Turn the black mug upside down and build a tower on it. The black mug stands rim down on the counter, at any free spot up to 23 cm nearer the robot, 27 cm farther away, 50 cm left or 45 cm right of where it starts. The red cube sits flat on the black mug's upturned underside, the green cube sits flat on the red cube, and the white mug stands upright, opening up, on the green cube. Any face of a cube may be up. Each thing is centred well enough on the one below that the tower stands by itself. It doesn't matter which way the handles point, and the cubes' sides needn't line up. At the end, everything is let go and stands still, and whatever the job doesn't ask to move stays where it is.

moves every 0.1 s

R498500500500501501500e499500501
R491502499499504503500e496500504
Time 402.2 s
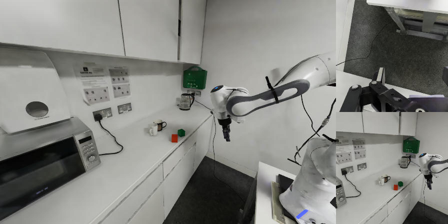C521 R602602403540592505458522412087e670503337

R481503499497509506500e492500509
R467505499495515510500e485500515
R452506501493522513500e478501522
R439506505492528516500e471502529
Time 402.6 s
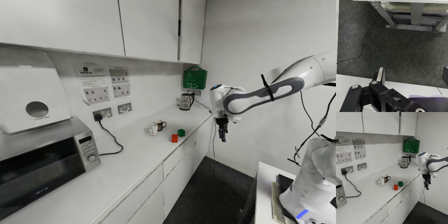C521 R593604401530595496445514418087e667503339

R428506510490534517500e465504535
R419504516488539518500e461507539
R411503522486544518500e456511543
R405501531485548518500e453515545
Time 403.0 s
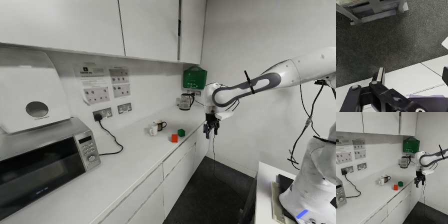C521 R571605404505597478417492445087e658504348

R402500541483551517500e450519546
R401499551482553516500e449524547
R402499561480555515500e447529547
R404499570478556514500e447533547
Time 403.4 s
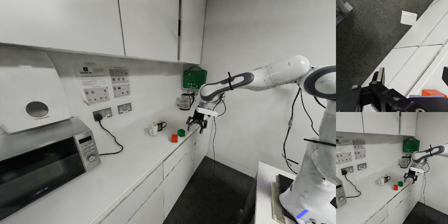C521 R544604418471590467405469499087e646510360

R409499578477556514500e448538545
R415501584476555513500e449542544
R423502587475553513500e451546541
R430504588475551513500e453549538
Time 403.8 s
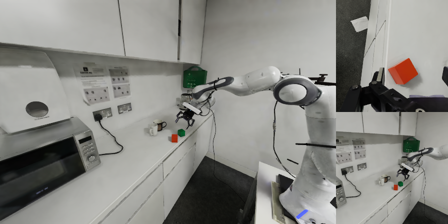C521 R522604441440575472427463557087e634519371

R438505587475548512500e456551535
R446507584475545512500e460552532
R453508579475541512500e463552529
R459509573476538513500e467551525
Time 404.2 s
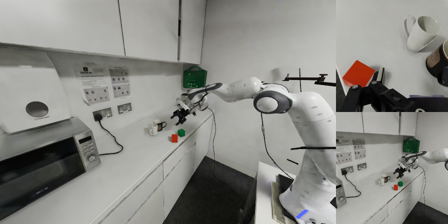C521 R508605464422561487465475590087e624531379

R465509565478534512500e471549522
R470509557480529511500e475546518
R475508548483525510500e479542515
R479507539485520509500e482536512
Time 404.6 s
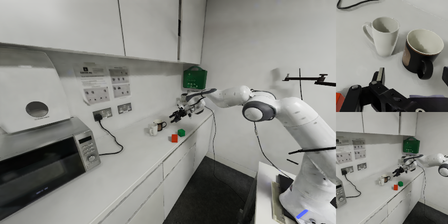C521 R502608479414551500495491599087e618542384

R483505531488516507500e486530509
R487503522492511505500e490523507
R490501515495507503500e493516504
R492499509497505502500
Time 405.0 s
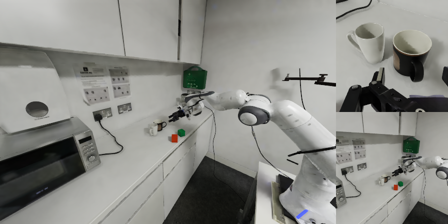C521 R499610484412548505504498600087e616547386

R494499507498504502500
R495499506498503502500
R496500505498503501500
R497501504
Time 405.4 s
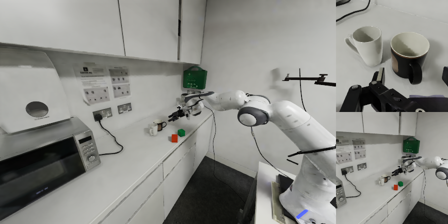C521 R498609485412547506507500600087e615548386

R498501503
R498501502
hold
hold
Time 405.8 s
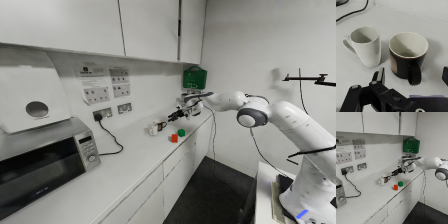C521 R497610486412547507508500600087e614549386

hold
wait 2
R499505500500498501500
R496510502500497502500
R490521505501493504500
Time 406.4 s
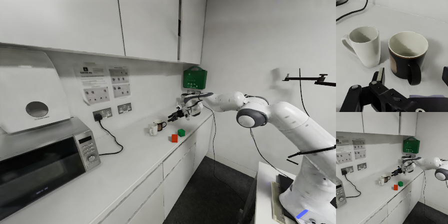C521 R497611486412547506508501600087e614552387

R484531507501489506500
R481535509501487507500
R480536511501487507500
R481528511502490507482
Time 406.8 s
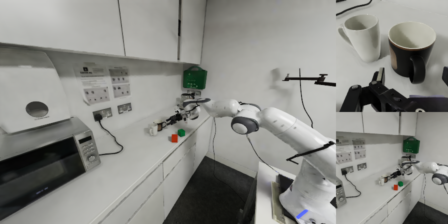C521 R493622488410544498499501600087e613565393

R481521509502493506482
R484511505501495505460
R487503502500496504470
R491498501500497503468
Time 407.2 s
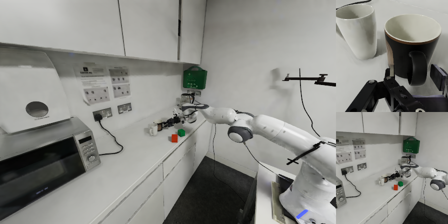C521 R488627489409541496495500600053e614580397

R496496502500497502478
R499496503500498501477
R501498503500498501487
R502500502500498500479
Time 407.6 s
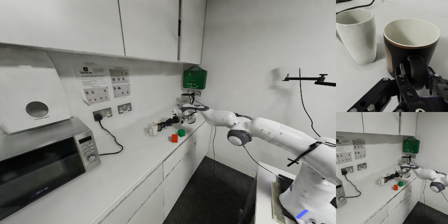C521 R486626489408539495495500600027e615586398

R502501501500498499486
R502501501500498499475
R502502501500498498482
R503502501500498498482
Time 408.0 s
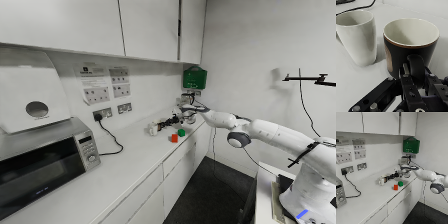C521 R485626489408539495495500600018e616590399

R504502502501498498482
R508496502
R512491503
R514480503
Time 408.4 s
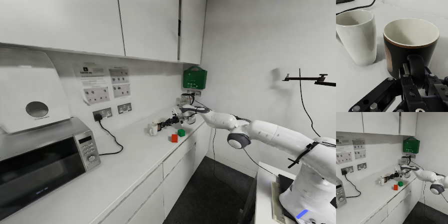C521 R486626489408539495495500600018e616590399

R515469502
R516460499
R514456495
R512462492500497500490
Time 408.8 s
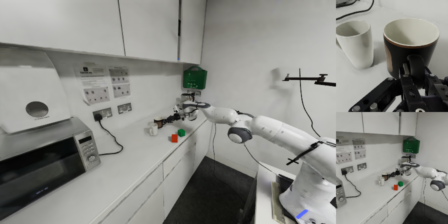C521 R489618492408539496496500600018e616581399

R510472490500497499490
R508483490500497499490
R507490490501497499490
R506492491501497499490
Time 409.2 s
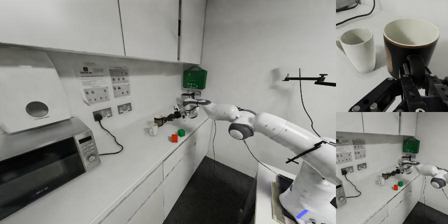C521 R490614492408540496496501600018e615575398

R506492492501497500490
R505490492501497500490
R505489493501497500490
R505489494
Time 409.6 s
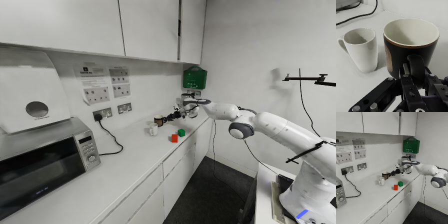C521 R489613490408540494494499600018e615573397

R506494496
R506501498
R507508500
R505511501
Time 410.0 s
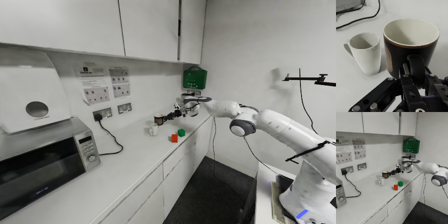C521 R490610489408540494493499600018e615569396

R503509502
R501505502
R500500502
R499498503
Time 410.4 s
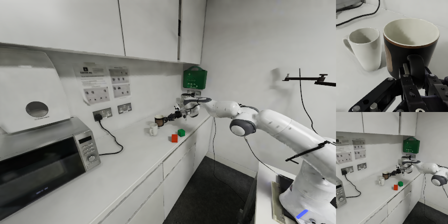C521 R491613489409541493493501600018e615569396

R499497503
R499497503
R499497503
R499498503
R499498502
R499500502
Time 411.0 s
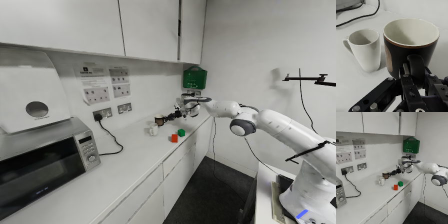C521 R491612490409540494493500600018e615569396

hold
R499502501
R499503500
R499503500
R499501501503499500490
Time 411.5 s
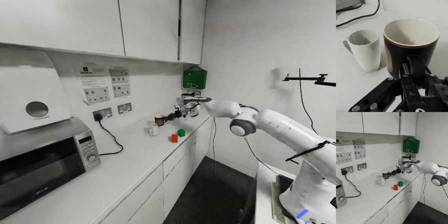C521 R491612490409540494493500600018e615569396

R500498502506498500490
R501492504515495501490
R503488507523492501490
R505484510534490501490
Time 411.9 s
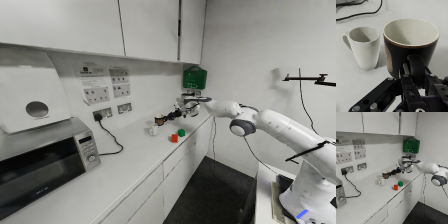C521 R491611490409540494489490599018e615569397

R506481513543488501490
R506479515551487501490
R506478516555487500490
R506480517558487498490
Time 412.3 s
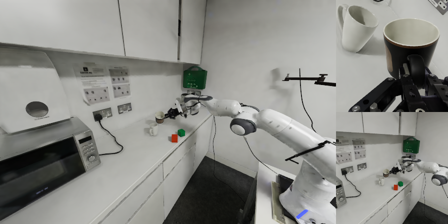C521 R492606495408539500477446581018e616568397

R506483517559487497490
R505486517559487495490
R505488517559488494490
R506490518559488492490
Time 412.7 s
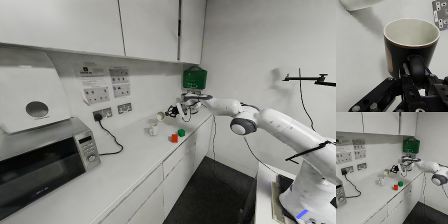C521 R493602501408539511465410525018e615567396

R506490519559488491490
R509493519559488490490
R511495519560489489490
R516499516559489487490
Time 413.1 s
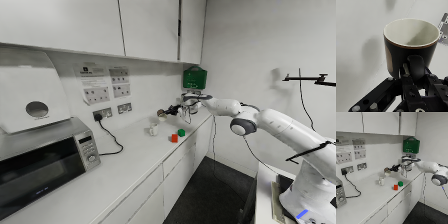C521 R495600507409537521458416466018e615566395

R520504511559489485490
R523507505555490483490
R526505499553491482490
R528503494548492482490
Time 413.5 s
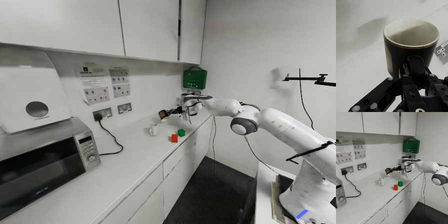C521 R498603511411535530456448427018e614565394

R529501490543493483490
R530501487536494484490
R532502486531494485490
R543506481522496492490
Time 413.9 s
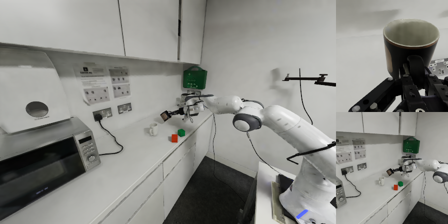C521 R504604509413533536459490409018e614556390

R553509476515498499490
R563511471510498505490
R568511465508498508490
R570510462507498510490
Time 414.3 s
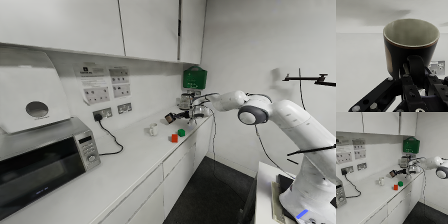C521 R517610506410526536462498408018e618546388

R571508460506498510490
R570508459507498512490
R569508460507498514490
R567510463509499519490
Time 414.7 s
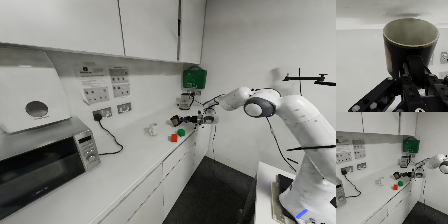C521 R533616498406513532468498405018e625538389

R565512467510500522490
R559516473510500523490
R553521478510501521490
R541524485508502517490
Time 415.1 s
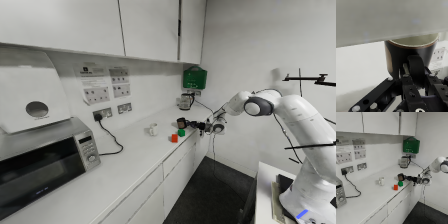C521 R547621491404488527473497404018e630540394

R532526490507503513490e494528516
R522524494505503509490e490524509
R517521496504504505490
R513517498504504500490
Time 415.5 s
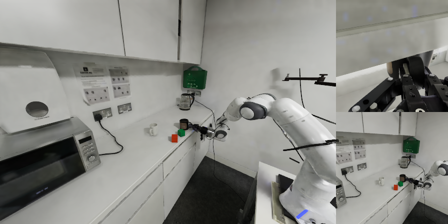C521 R552625489407475526474497404018e629547398

R510514500503504498490
R509512501503503496490
R509511501502503496490
R509511501502503496490
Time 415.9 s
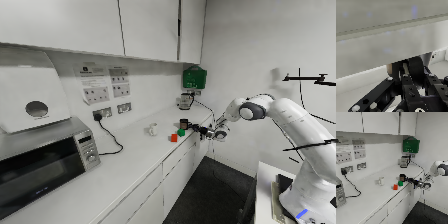C521 R552625489407474526474497404018e629548399

R509511501502503496490
R509511501502504496490
R508509500501503497490
R506507499500503498490
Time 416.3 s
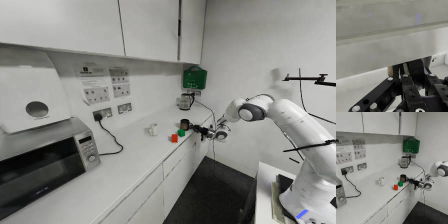C521 R554628489407476527472500404018e628549399

R504503499
R502501499
R502501498
R502501498
R502501498
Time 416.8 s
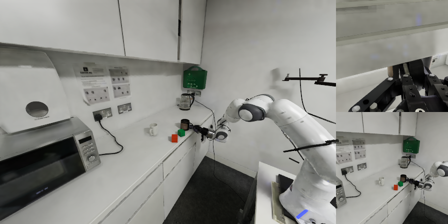C521 R554628489407476528471500404018e627549398

R502501498500501499530
R502501498500501499530
R502501498500501499530
R500498499500500500522
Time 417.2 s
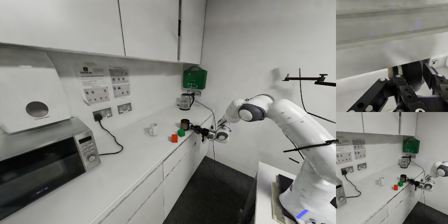C521 R555630489407477529470500405040e627549398

R497494500500499501513
R497493501
R497493501
R497494501
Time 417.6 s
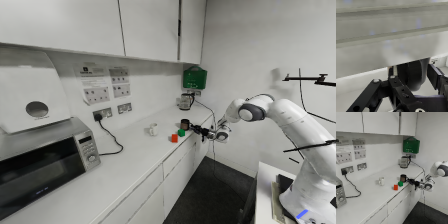C521 R555629489407477529470501405049e628548398

R497496501
R498498500
hold
hold
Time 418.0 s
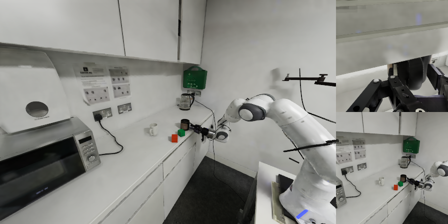C521 R555628489407476528471501404049e628548398

hold
hold
hold
hold
hold
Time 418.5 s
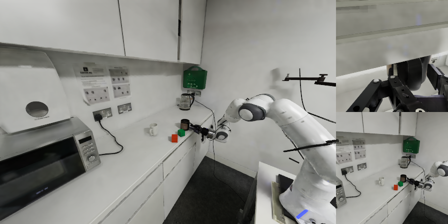C521 R554628489407476528471500404049e628548398

R503494500
R506488499
R513468495498499495500
R519450491496498490500
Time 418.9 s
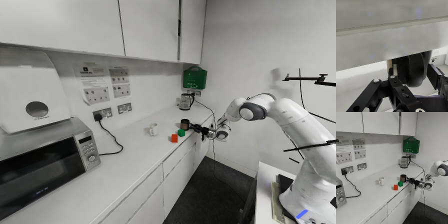C521 R555626489407476527472500404049e628547398

R520429482494497481510e522420444
R518414472493497475510e532406425
R504410457491497470515
R492414444491497469507
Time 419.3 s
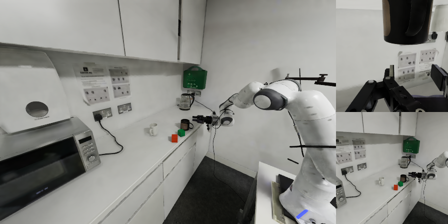C521 R557603486402505522478502402062e636525381

R477435433491497468513
R466457428491496469507
R456490427491495467513
R450515430492494466507
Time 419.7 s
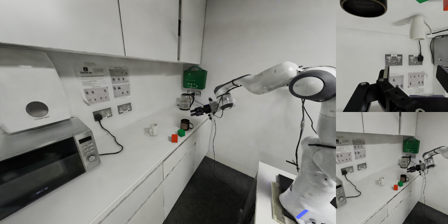C521 R546588467409540515484501401077e646510362

R447540438493494465512
R446554446494495465506
R450562458495496467507
R454567468497497469500
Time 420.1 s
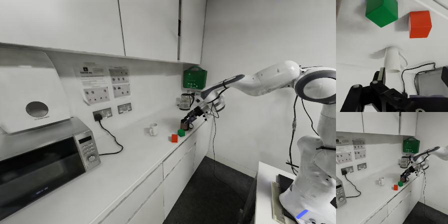C521 R532597450425566506492500400086e642510358

R461566478498497474500
R466563484499498478500
R474554490499499483500
R479545493499499486500
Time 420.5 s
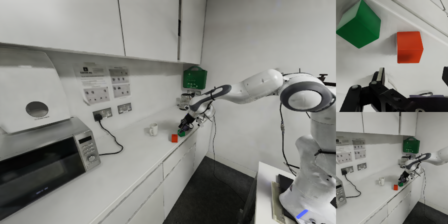C521 R522614442443582503496501400088e628517357

R485533496499500490500
R490523498498500493500
R494514498498500495500
R498509498498499497500
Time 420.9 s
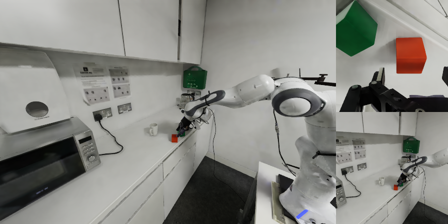C521 R518622441449586504495502400088e622522357

R500506497498499497500
R500505496498499498500
R501505496498499498500
R501506496498499498500
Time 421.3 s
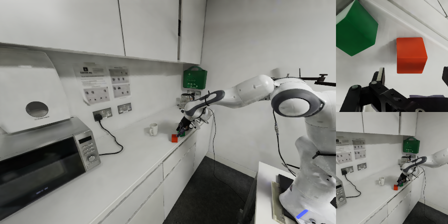C521 R518622441449586503496501400088e621522357

R500506496
R499504498
R499503499
hold
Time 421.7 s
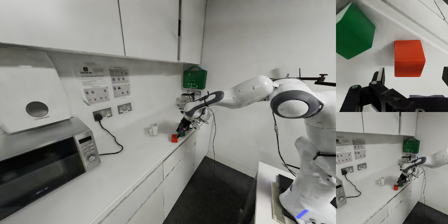C521 R518624441451587502497500400088e620523357

hold
hold
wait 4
R497504500499500500493
R494508500499500500493
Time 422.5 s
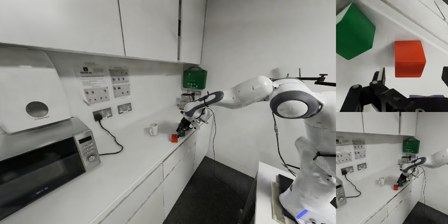C521 R518624441451587502496500400086e620523357

R489516502500500500486
R484524504500500500492
R482526504500500501493
R481526504
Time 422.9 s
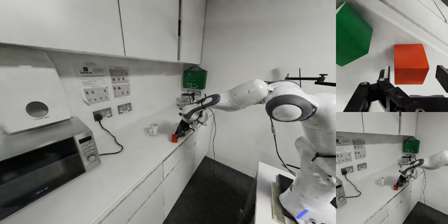C521 R516628440452588501497500400072e617526357

R484519505
R487513506
R490507505501500503474
R492503505500500503474
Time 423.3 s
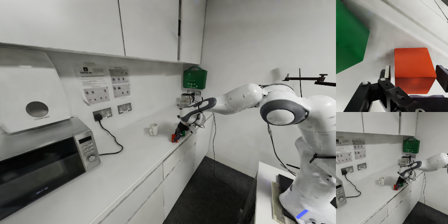C521 R513634441453588501497500400065e613530358

R494502504500500503460
R494502503500500503460
R495502502500500503460
R495502502500500503460
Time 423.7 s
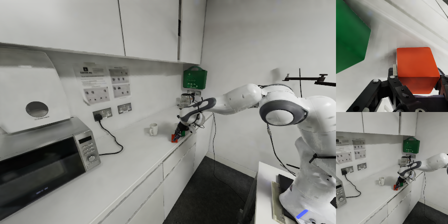C521 R512634441453588501496500400049e613531358

R495496502500500503460
R495491502500500502460
R501475509501502502490
R506461515501503502490
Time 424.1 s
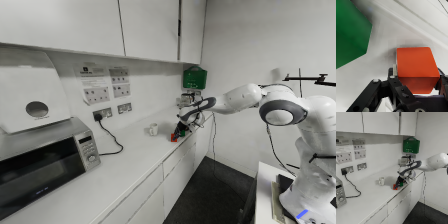C521 R511631443451587502495500400049e614530359

R517445528500506501490
R528434538500508500490
R536432547499511500490
R541434551499512500490
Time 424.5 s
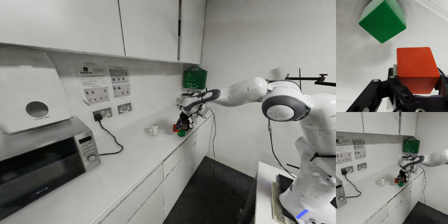C521 R517614456450586508486501401049e618526360

R544446556498513499490
R546455560499513499490
R544470562499512498490e512500524
R542482561499511498490e508506527
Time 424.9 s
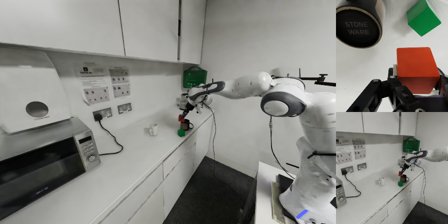C521 R531600475451586514473500404049e622525365

R535495555499509498490
R529505550499508499490
R519515539500506498490
R511519530500504499490
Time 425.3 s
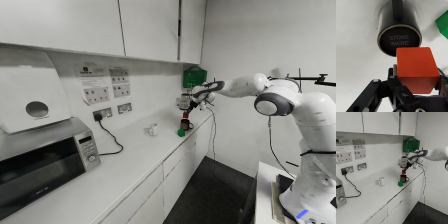C521 R542601489454587517465500406049e623527372

R503518519
R497514511
R495506507
R494500504
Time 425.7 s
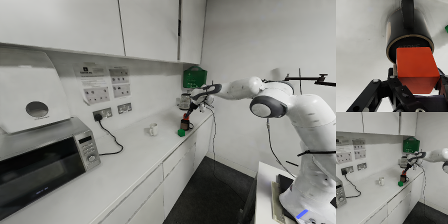C521 R543606492456588517464500407049e621530374

R495497504
R496496503
R496497503
R496497503
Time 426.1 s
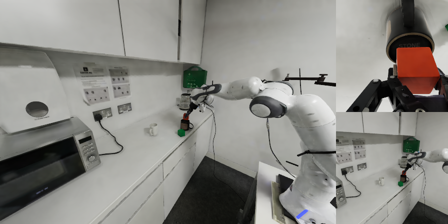C521 R543606493455588517464500407049e621530375

R497498503
R498499502
hold
hold
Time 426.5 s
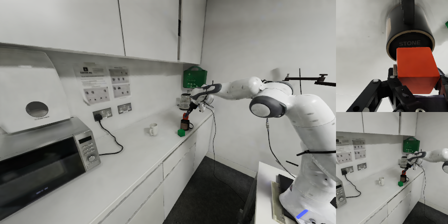C521 R542605493454587517464499407049e622530375

hold
hold
hold
hold
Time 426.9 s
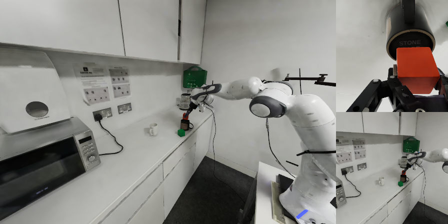C521 R542605493454587517464500407049e621530375

hold
R499506500
R497511499
R497516499
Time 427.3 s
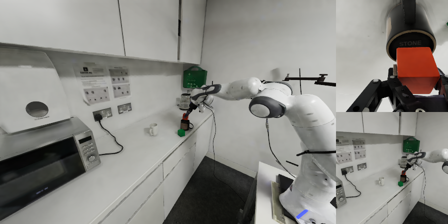C521 R541606493454587518464500407049e621531375

R497519499
R499517500
R501513500
R502506499
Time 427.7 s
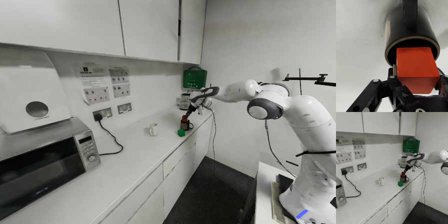C521 R540611493454587518464500407049e620533376

R502503498
R502502498499500500529
R502502498499501500529
R502502498499501500529
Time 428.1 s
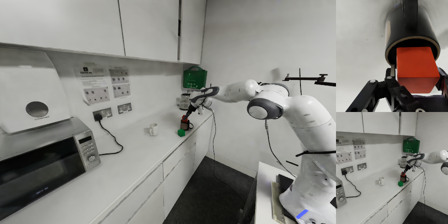C521 R540611493454587518464500407056e620533376

R502502498499500500522
R502502498499500500513
R502502498
R505495497
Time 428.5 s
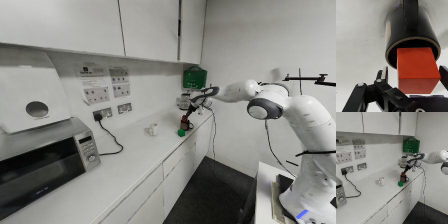C521 R540611494454587518464500407078e620533376

R508489495
R516473491499503500500
R524458487499506500500
R529452478499511499500
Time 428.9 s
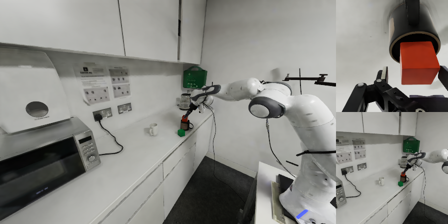C521 R542607495453586519463500407078e621531375

R530453469498514498500
R520471455498517498500
R511490447498518499500
R498518439498524499507
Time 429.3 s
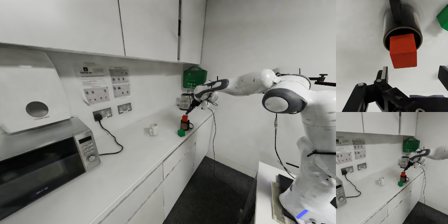C521 R545595486456586527448500415079e626522364

R489538435498529498507
R484550439498530498508
R481553445499530498500
R485548459500527498500
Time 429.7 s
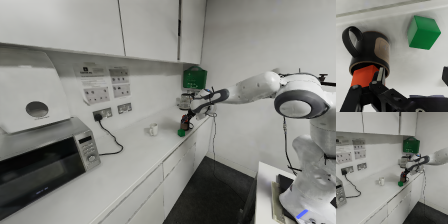C521 R538608468463587534429497430087e623520353

R488542472502525497500
R492532485503520497500
R494525492503516497500
R497515499503511498500
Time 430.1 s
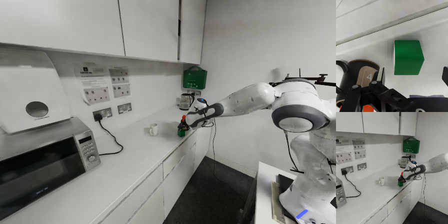C521 R533623458473588540416498446087e613527344

R499507503503508499500
R500498505502505499500
R500493505502504500500
R499490504501503500500
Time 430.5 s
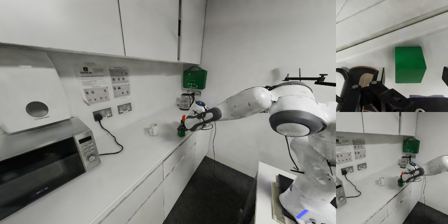C521 R533626458475587542414500449087e611530343

R499490504
R499491503
R499492502
R499493501
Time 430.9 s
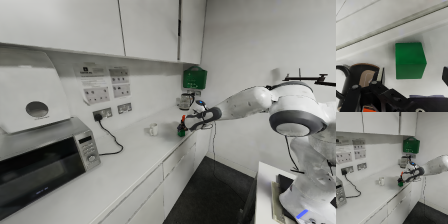C521 R533624459475587543413499451087e611530343

R500496500
hold
hold
hold
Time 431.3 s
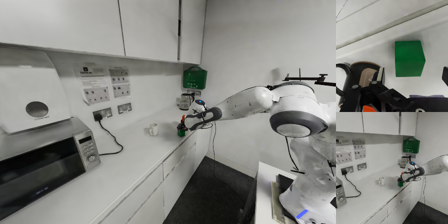C521 R533623459476587543413500451087e611530342

hold
hold
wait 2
R498505503500500500493
R497510506500499500493
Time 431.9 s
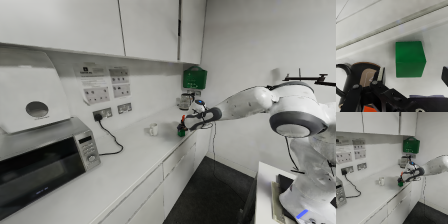C521 R533624459476587543413500451083e610530343

R494518512500499500486
R492526517500498500492
R490527518500498501493
R490526518
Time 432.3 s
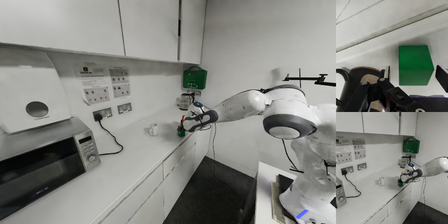C521 R532630462478588543412502452072e608534345

R489519514501497502500
R489513510501497503500
R490507507501497503475
R491504505501497504475
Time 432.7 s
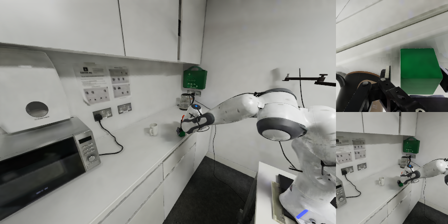C521 R531634465479588543413503452070e605537348

R493503504501497504460
R494503504501497504460
R495503504501497503460
R495503503500498503460
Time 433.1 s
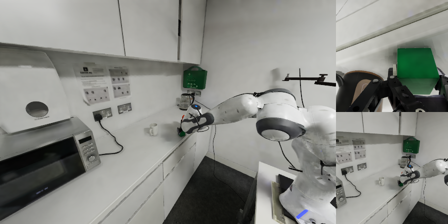C521 R531634465479588543413502451050e605537348

R495497503500498503460
R495491502500498503490
R495474502500498503490
R497458502500498503490
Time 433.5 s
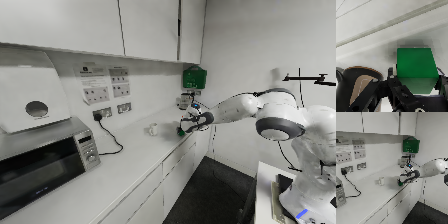C521 R530631466478587544413502451050e606537348

R499435502500498502490
R501420500499498502490
R505410503498498502490
R508408506497499503490
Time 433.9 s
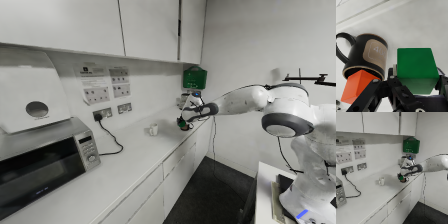C521 R530609470478586545413504450050e610531346

R513416516497499503490
R517424525497499503490
R520446536497499502490
R522463545498498501490
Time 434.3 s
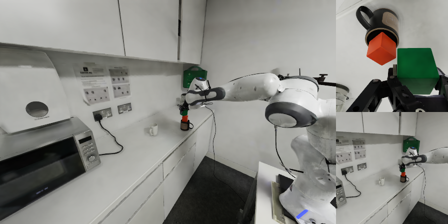C521 R535588476477587544412501452050e615526349

R521488548499497500490
R517506546499496501490
R508520534500495501490
R499528524500495502490
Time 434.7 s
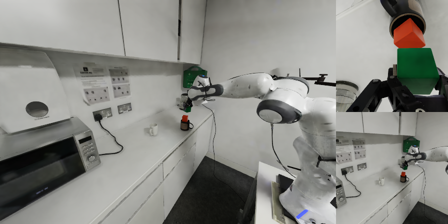C521 R545587491479588543412502453050e616527358

R491524513500495502490
R487518507501496503490
R486508505502496504490
R487502504502496504490
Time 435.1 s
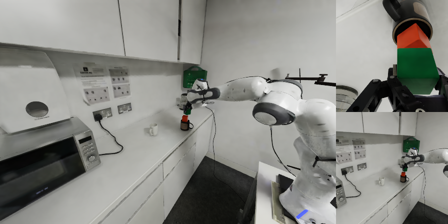C521 R545593493480588543412503453050e614530360

R489499504501496504490
R490498503501496505490
R490498503501496505490
R490498503501496504490
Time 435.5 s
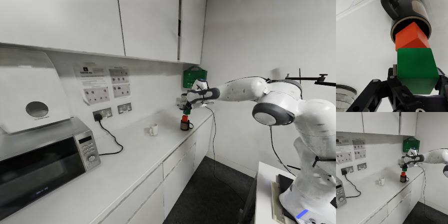C521 R544593493479588543412502452050e614530361

R493499503501496503490
R495499502501497502490
R497499501
hold
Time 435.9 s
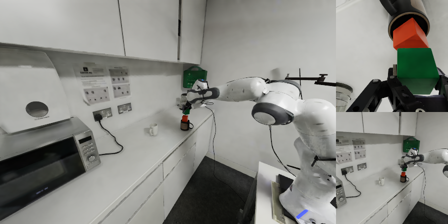C521 R543592494476587543414501449050e614530361

hold
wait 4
R499507501
R498513502
R498519503
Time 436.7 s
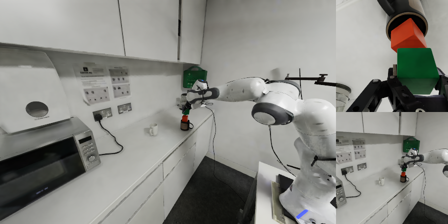C521 R542593493475587543414500449050e614530362

R499523504
R501522504
R502519503
R503514502
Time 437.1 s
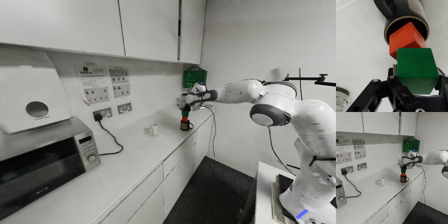C521 R541598494475587542414500449050e613532363

R503509502
R503505502501501499529
R504504501501501499529
R504504501501501499529
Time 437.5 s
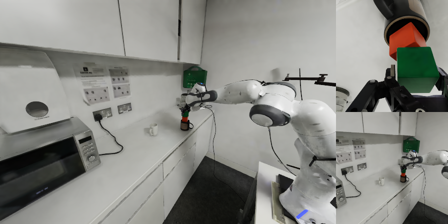C521 R541599494475587543414500449056e613532363

R504504501500501499522
R504505500500501499513
R504505500
R505498497
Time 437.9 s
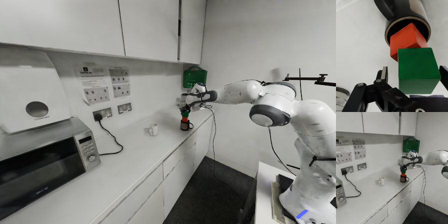C521 R541599494475587543414500449079e613532363

R506489494
R510469483
R514451471
R511442455501499501500
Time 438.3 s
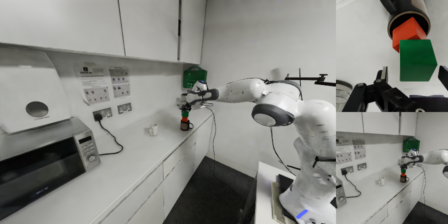C521 R542593494475586546414502449079e613531360

R507442443502499503500
R491460435503499505500
R476479433505499506500
R456505438509500508505
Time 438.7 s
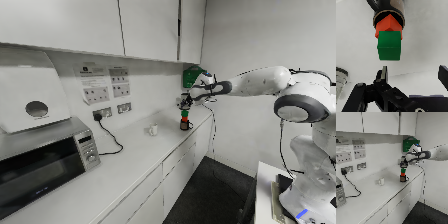C521 R537577477469581550416501446079e620521346

R441522445513500509505
R432534457516501509506
R427540468517501510500
R423543480517502510500
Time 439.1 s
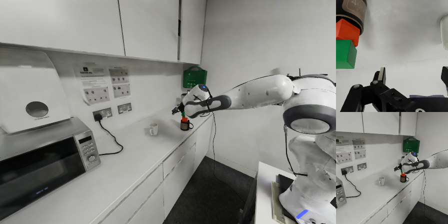C521 R516586461459569560417500444085e615526337

R420544488517502511500
R418542496514501509500
R415540501511501508500
R420534505507500506500
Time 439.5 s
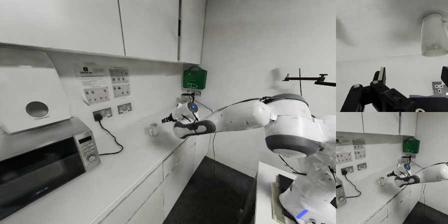C521 R495600456455557568417501444085e601543334

R425529507505500505500
R435524507502499503500
R444520507
R456513506
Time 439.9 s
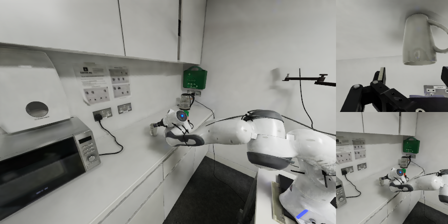C521 R481608457453554570417501444085e594559338

R466507505
R476502503
R483500501
R487499499
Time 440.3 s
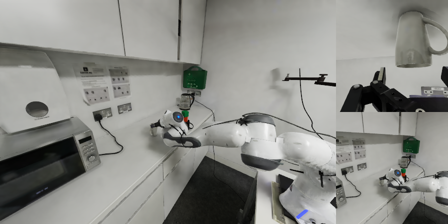C521 R475610458452553570418501443085e592565343

R490499498
R491499498
R493499498
R495500500
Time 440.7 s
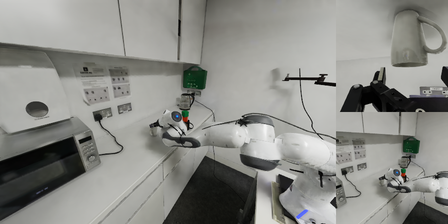C521 R473609458452554569418500443085e592566344

R498501501
hold
hold
hold
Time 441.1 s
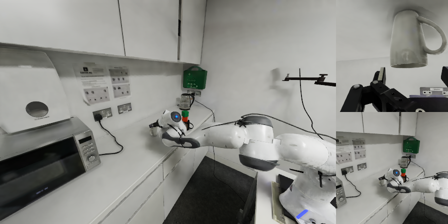C521 R472610458452554569418500443085e592568344

hold
R501498499
hold
hold
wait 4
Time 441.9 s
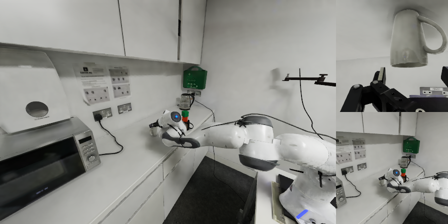C521 R472610458453554570418500443085e592568344

hold
hold
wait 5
R502502499
R502502499
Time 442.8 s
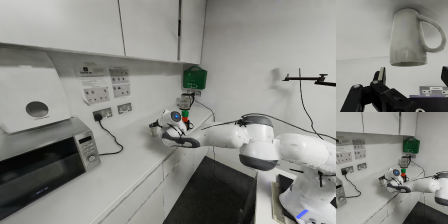C521 R472609458452554570418500443085e592567344

R499505504
R495508509
R489514518
R483520527
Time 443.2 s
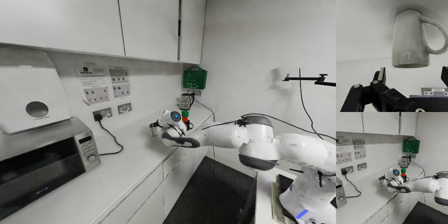C521 R473610460454555570417500444085e592568346

R479522529
R477524528
R478522521
R479519513
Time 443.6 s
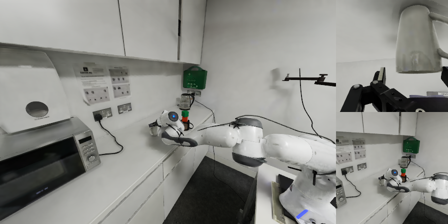C521 R470613467454555570416500445085e592574355

R483516506
R486513502
R489511500
R491510499
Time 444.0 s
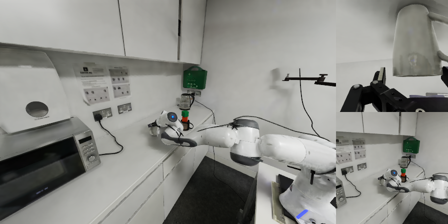C521 R468615468453554570417500445085e593578359

R492510500
R493510500
R493508500
R492503498
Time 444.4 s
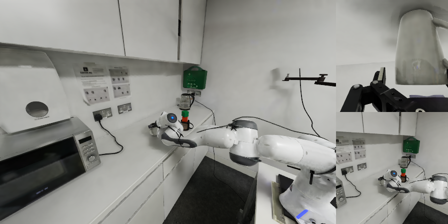C521 R468618470454555570417501445085e593580361

R491498495
R492495494
R495495495
R498496497
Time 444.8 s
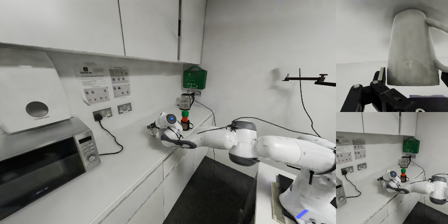C521 R466618468452554570418501443085e593582363

R501498500
R502500501
R502500501
hold
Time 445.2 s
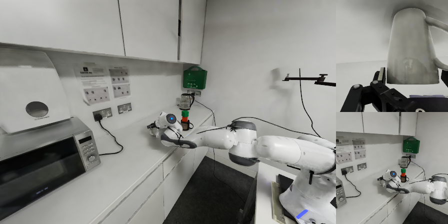C521 R466617468452554570418501443085e593582363

hold
hold
hold
R501500499499500501460
R501500499499500501460
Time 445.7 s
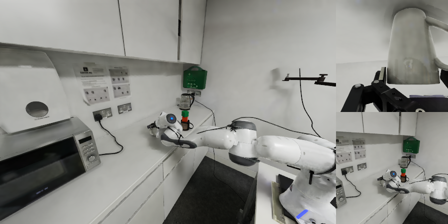C521 R466617468452554570418500443083e593582363

R501500499500500500460
R501500499500500500460
R501500499500500500460
R501500499500500500460
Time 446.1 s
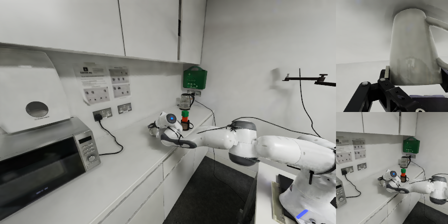C521 R466617468452554569417500444071e593582363

R501500499500500500460
hold
hold
hold
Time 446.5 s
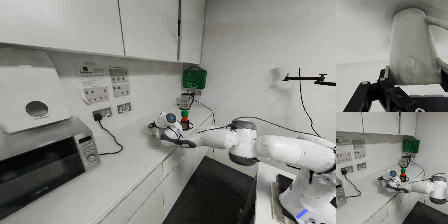C521 R466617468453554570417500444071e593581362

hold
R501494498
R503488496
R509472494
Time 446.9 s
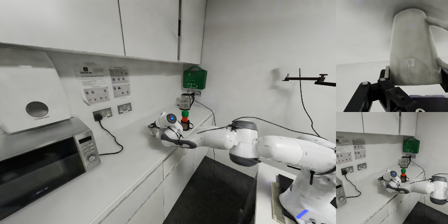C521 R467617468453554570417500444071e593581361

R515455492
R529438495
R543427499
R557426506
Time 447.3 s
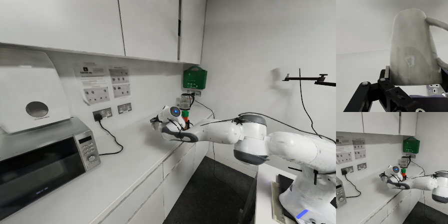C521 R474600468453552571417500444071e593567352

R566430511
R572437516
R574441519
R574443522
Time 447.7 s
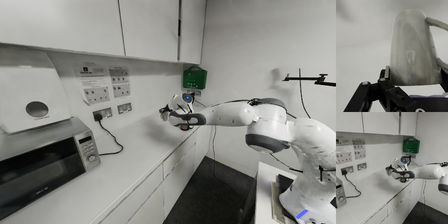C521 R494582475454553571416501445071e599547347

R574444524
R574444526499497501490
R574445528499497502490
R571449529500497503490
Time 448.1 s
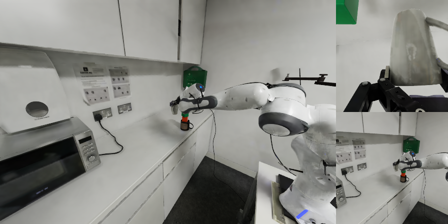C521 R513572483455555570416502446071e609533348

R569453531500497503490
R562462530501498503490
R556469529502498503490
R542482523503498503490e534478519
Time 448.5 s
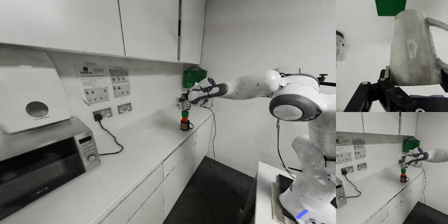C521 R534565492455557569417501445071e621522353

R531493519503499503490
R519495514503499503490
R511493512504500503490
R507485511504500503490
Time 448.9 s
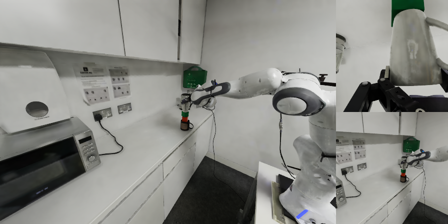C521 R538570494453557568417500444071e625519356

R506480511504500503490
R508480512503500502490
R509479512503501502490
R509479513503501502490
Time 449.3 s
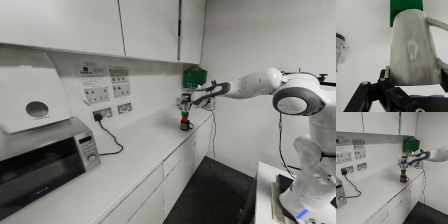C521 R538570493453557568418500443071e625519356

R509479513503501502490
R508481512503501502490
R504484509
R500490505
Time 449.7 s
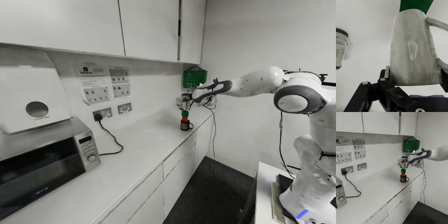C521 R541566496453554569417499444071e627518357

R496495502
R495500501
R496502501
R498502502
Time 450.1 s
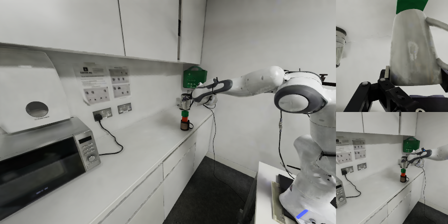C521 R540565496452554569418499443071e627518357

R500502503
R501502503
R501502503
R500501503
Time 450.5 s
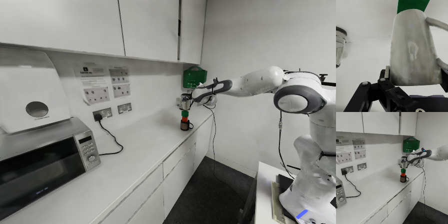C521 R540565496452554569417500444071e627518357

hold
hold
hold
hold
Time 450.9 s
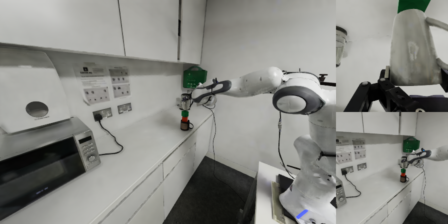C521 R540565497452554570417500444071e626519358

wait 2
R501505499500500503490
R501510498500500505490
R501516497500499504490
R501518495499499503490
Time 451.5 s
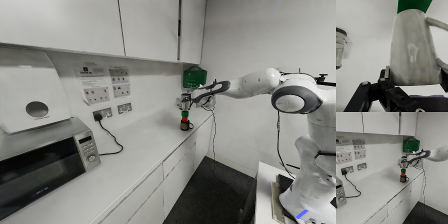C521 R540567498451552571417497445071e626519359

R501514494
R501509493
R501505493
R501505492
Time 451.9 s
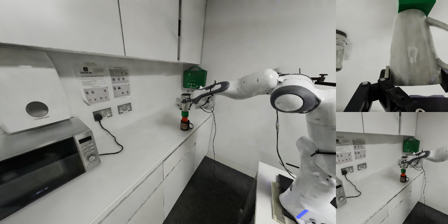C521 R540570498451551571416495446071e626520361

R501504492500497499517
R501503492499497499517
R501504492499497499517
R501503492499497499512
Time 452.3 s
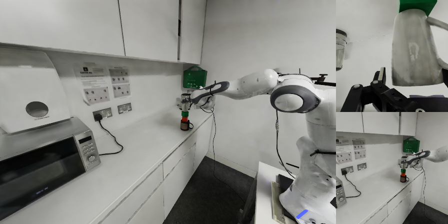C521 R540570498451550571416495446086e627520362

R500503491499497499500
R499503491499497499500
R502499488
R506496487
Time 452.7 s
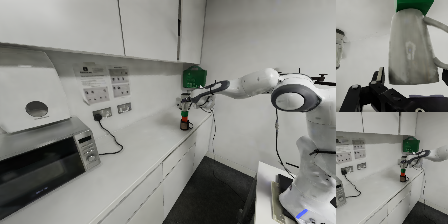C521 R540569497450550571417495444087e628519361

R513486479
R519476472
R525467463502499501500
R528463457502500503500
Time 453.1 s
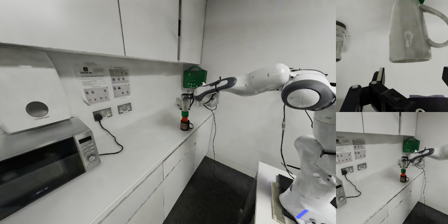C521 R543559492449547572418498443087e633514356

R528468458502500504500
R526475461501500504500
R519487469500500504500
R513495476499500503500
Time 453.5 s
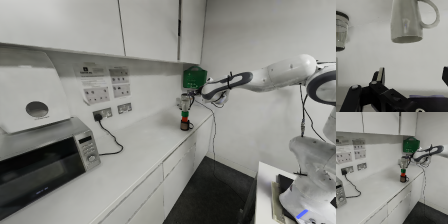C521 R550550483448543574418497443087e642508348

R507500485
R503499491
R501498495
R500496498
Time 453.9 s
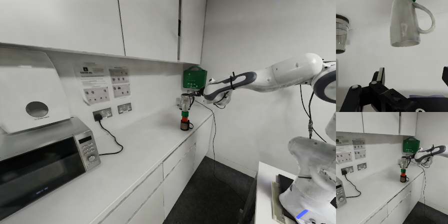C521 R552551480448544573418497443087e645507346

R500494498
R500493499
R499494498
R499497499
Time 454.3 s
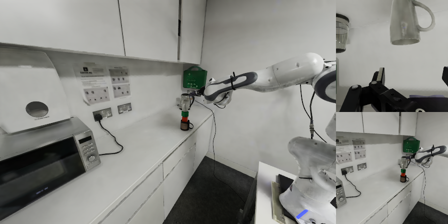C521 R552550480448543574417496444087e645507346

hold
hold
hold
hold
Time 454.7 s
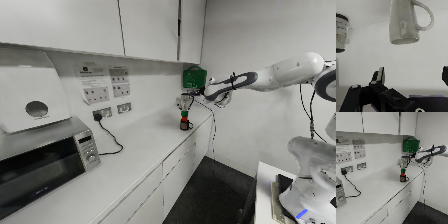C521 R552550480447542574417495444087e646507346

hold
hold
hold
hold
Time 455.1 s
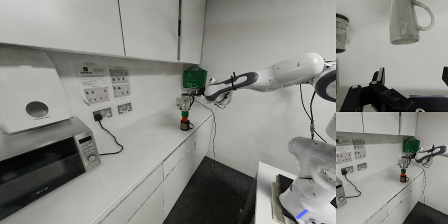C521 R552550480447542574417495444087e646507346

hold
hold
hold
hold
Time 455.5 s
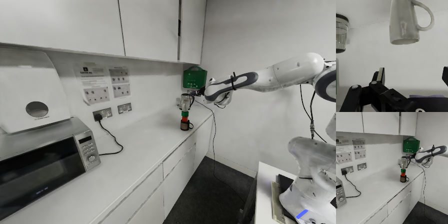C521 R552550480447542574418495444087e646507346

hold
hold
hold
hold
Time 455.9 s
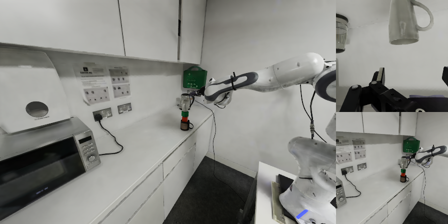C521 R552550480447542574418495444087e646507346

done
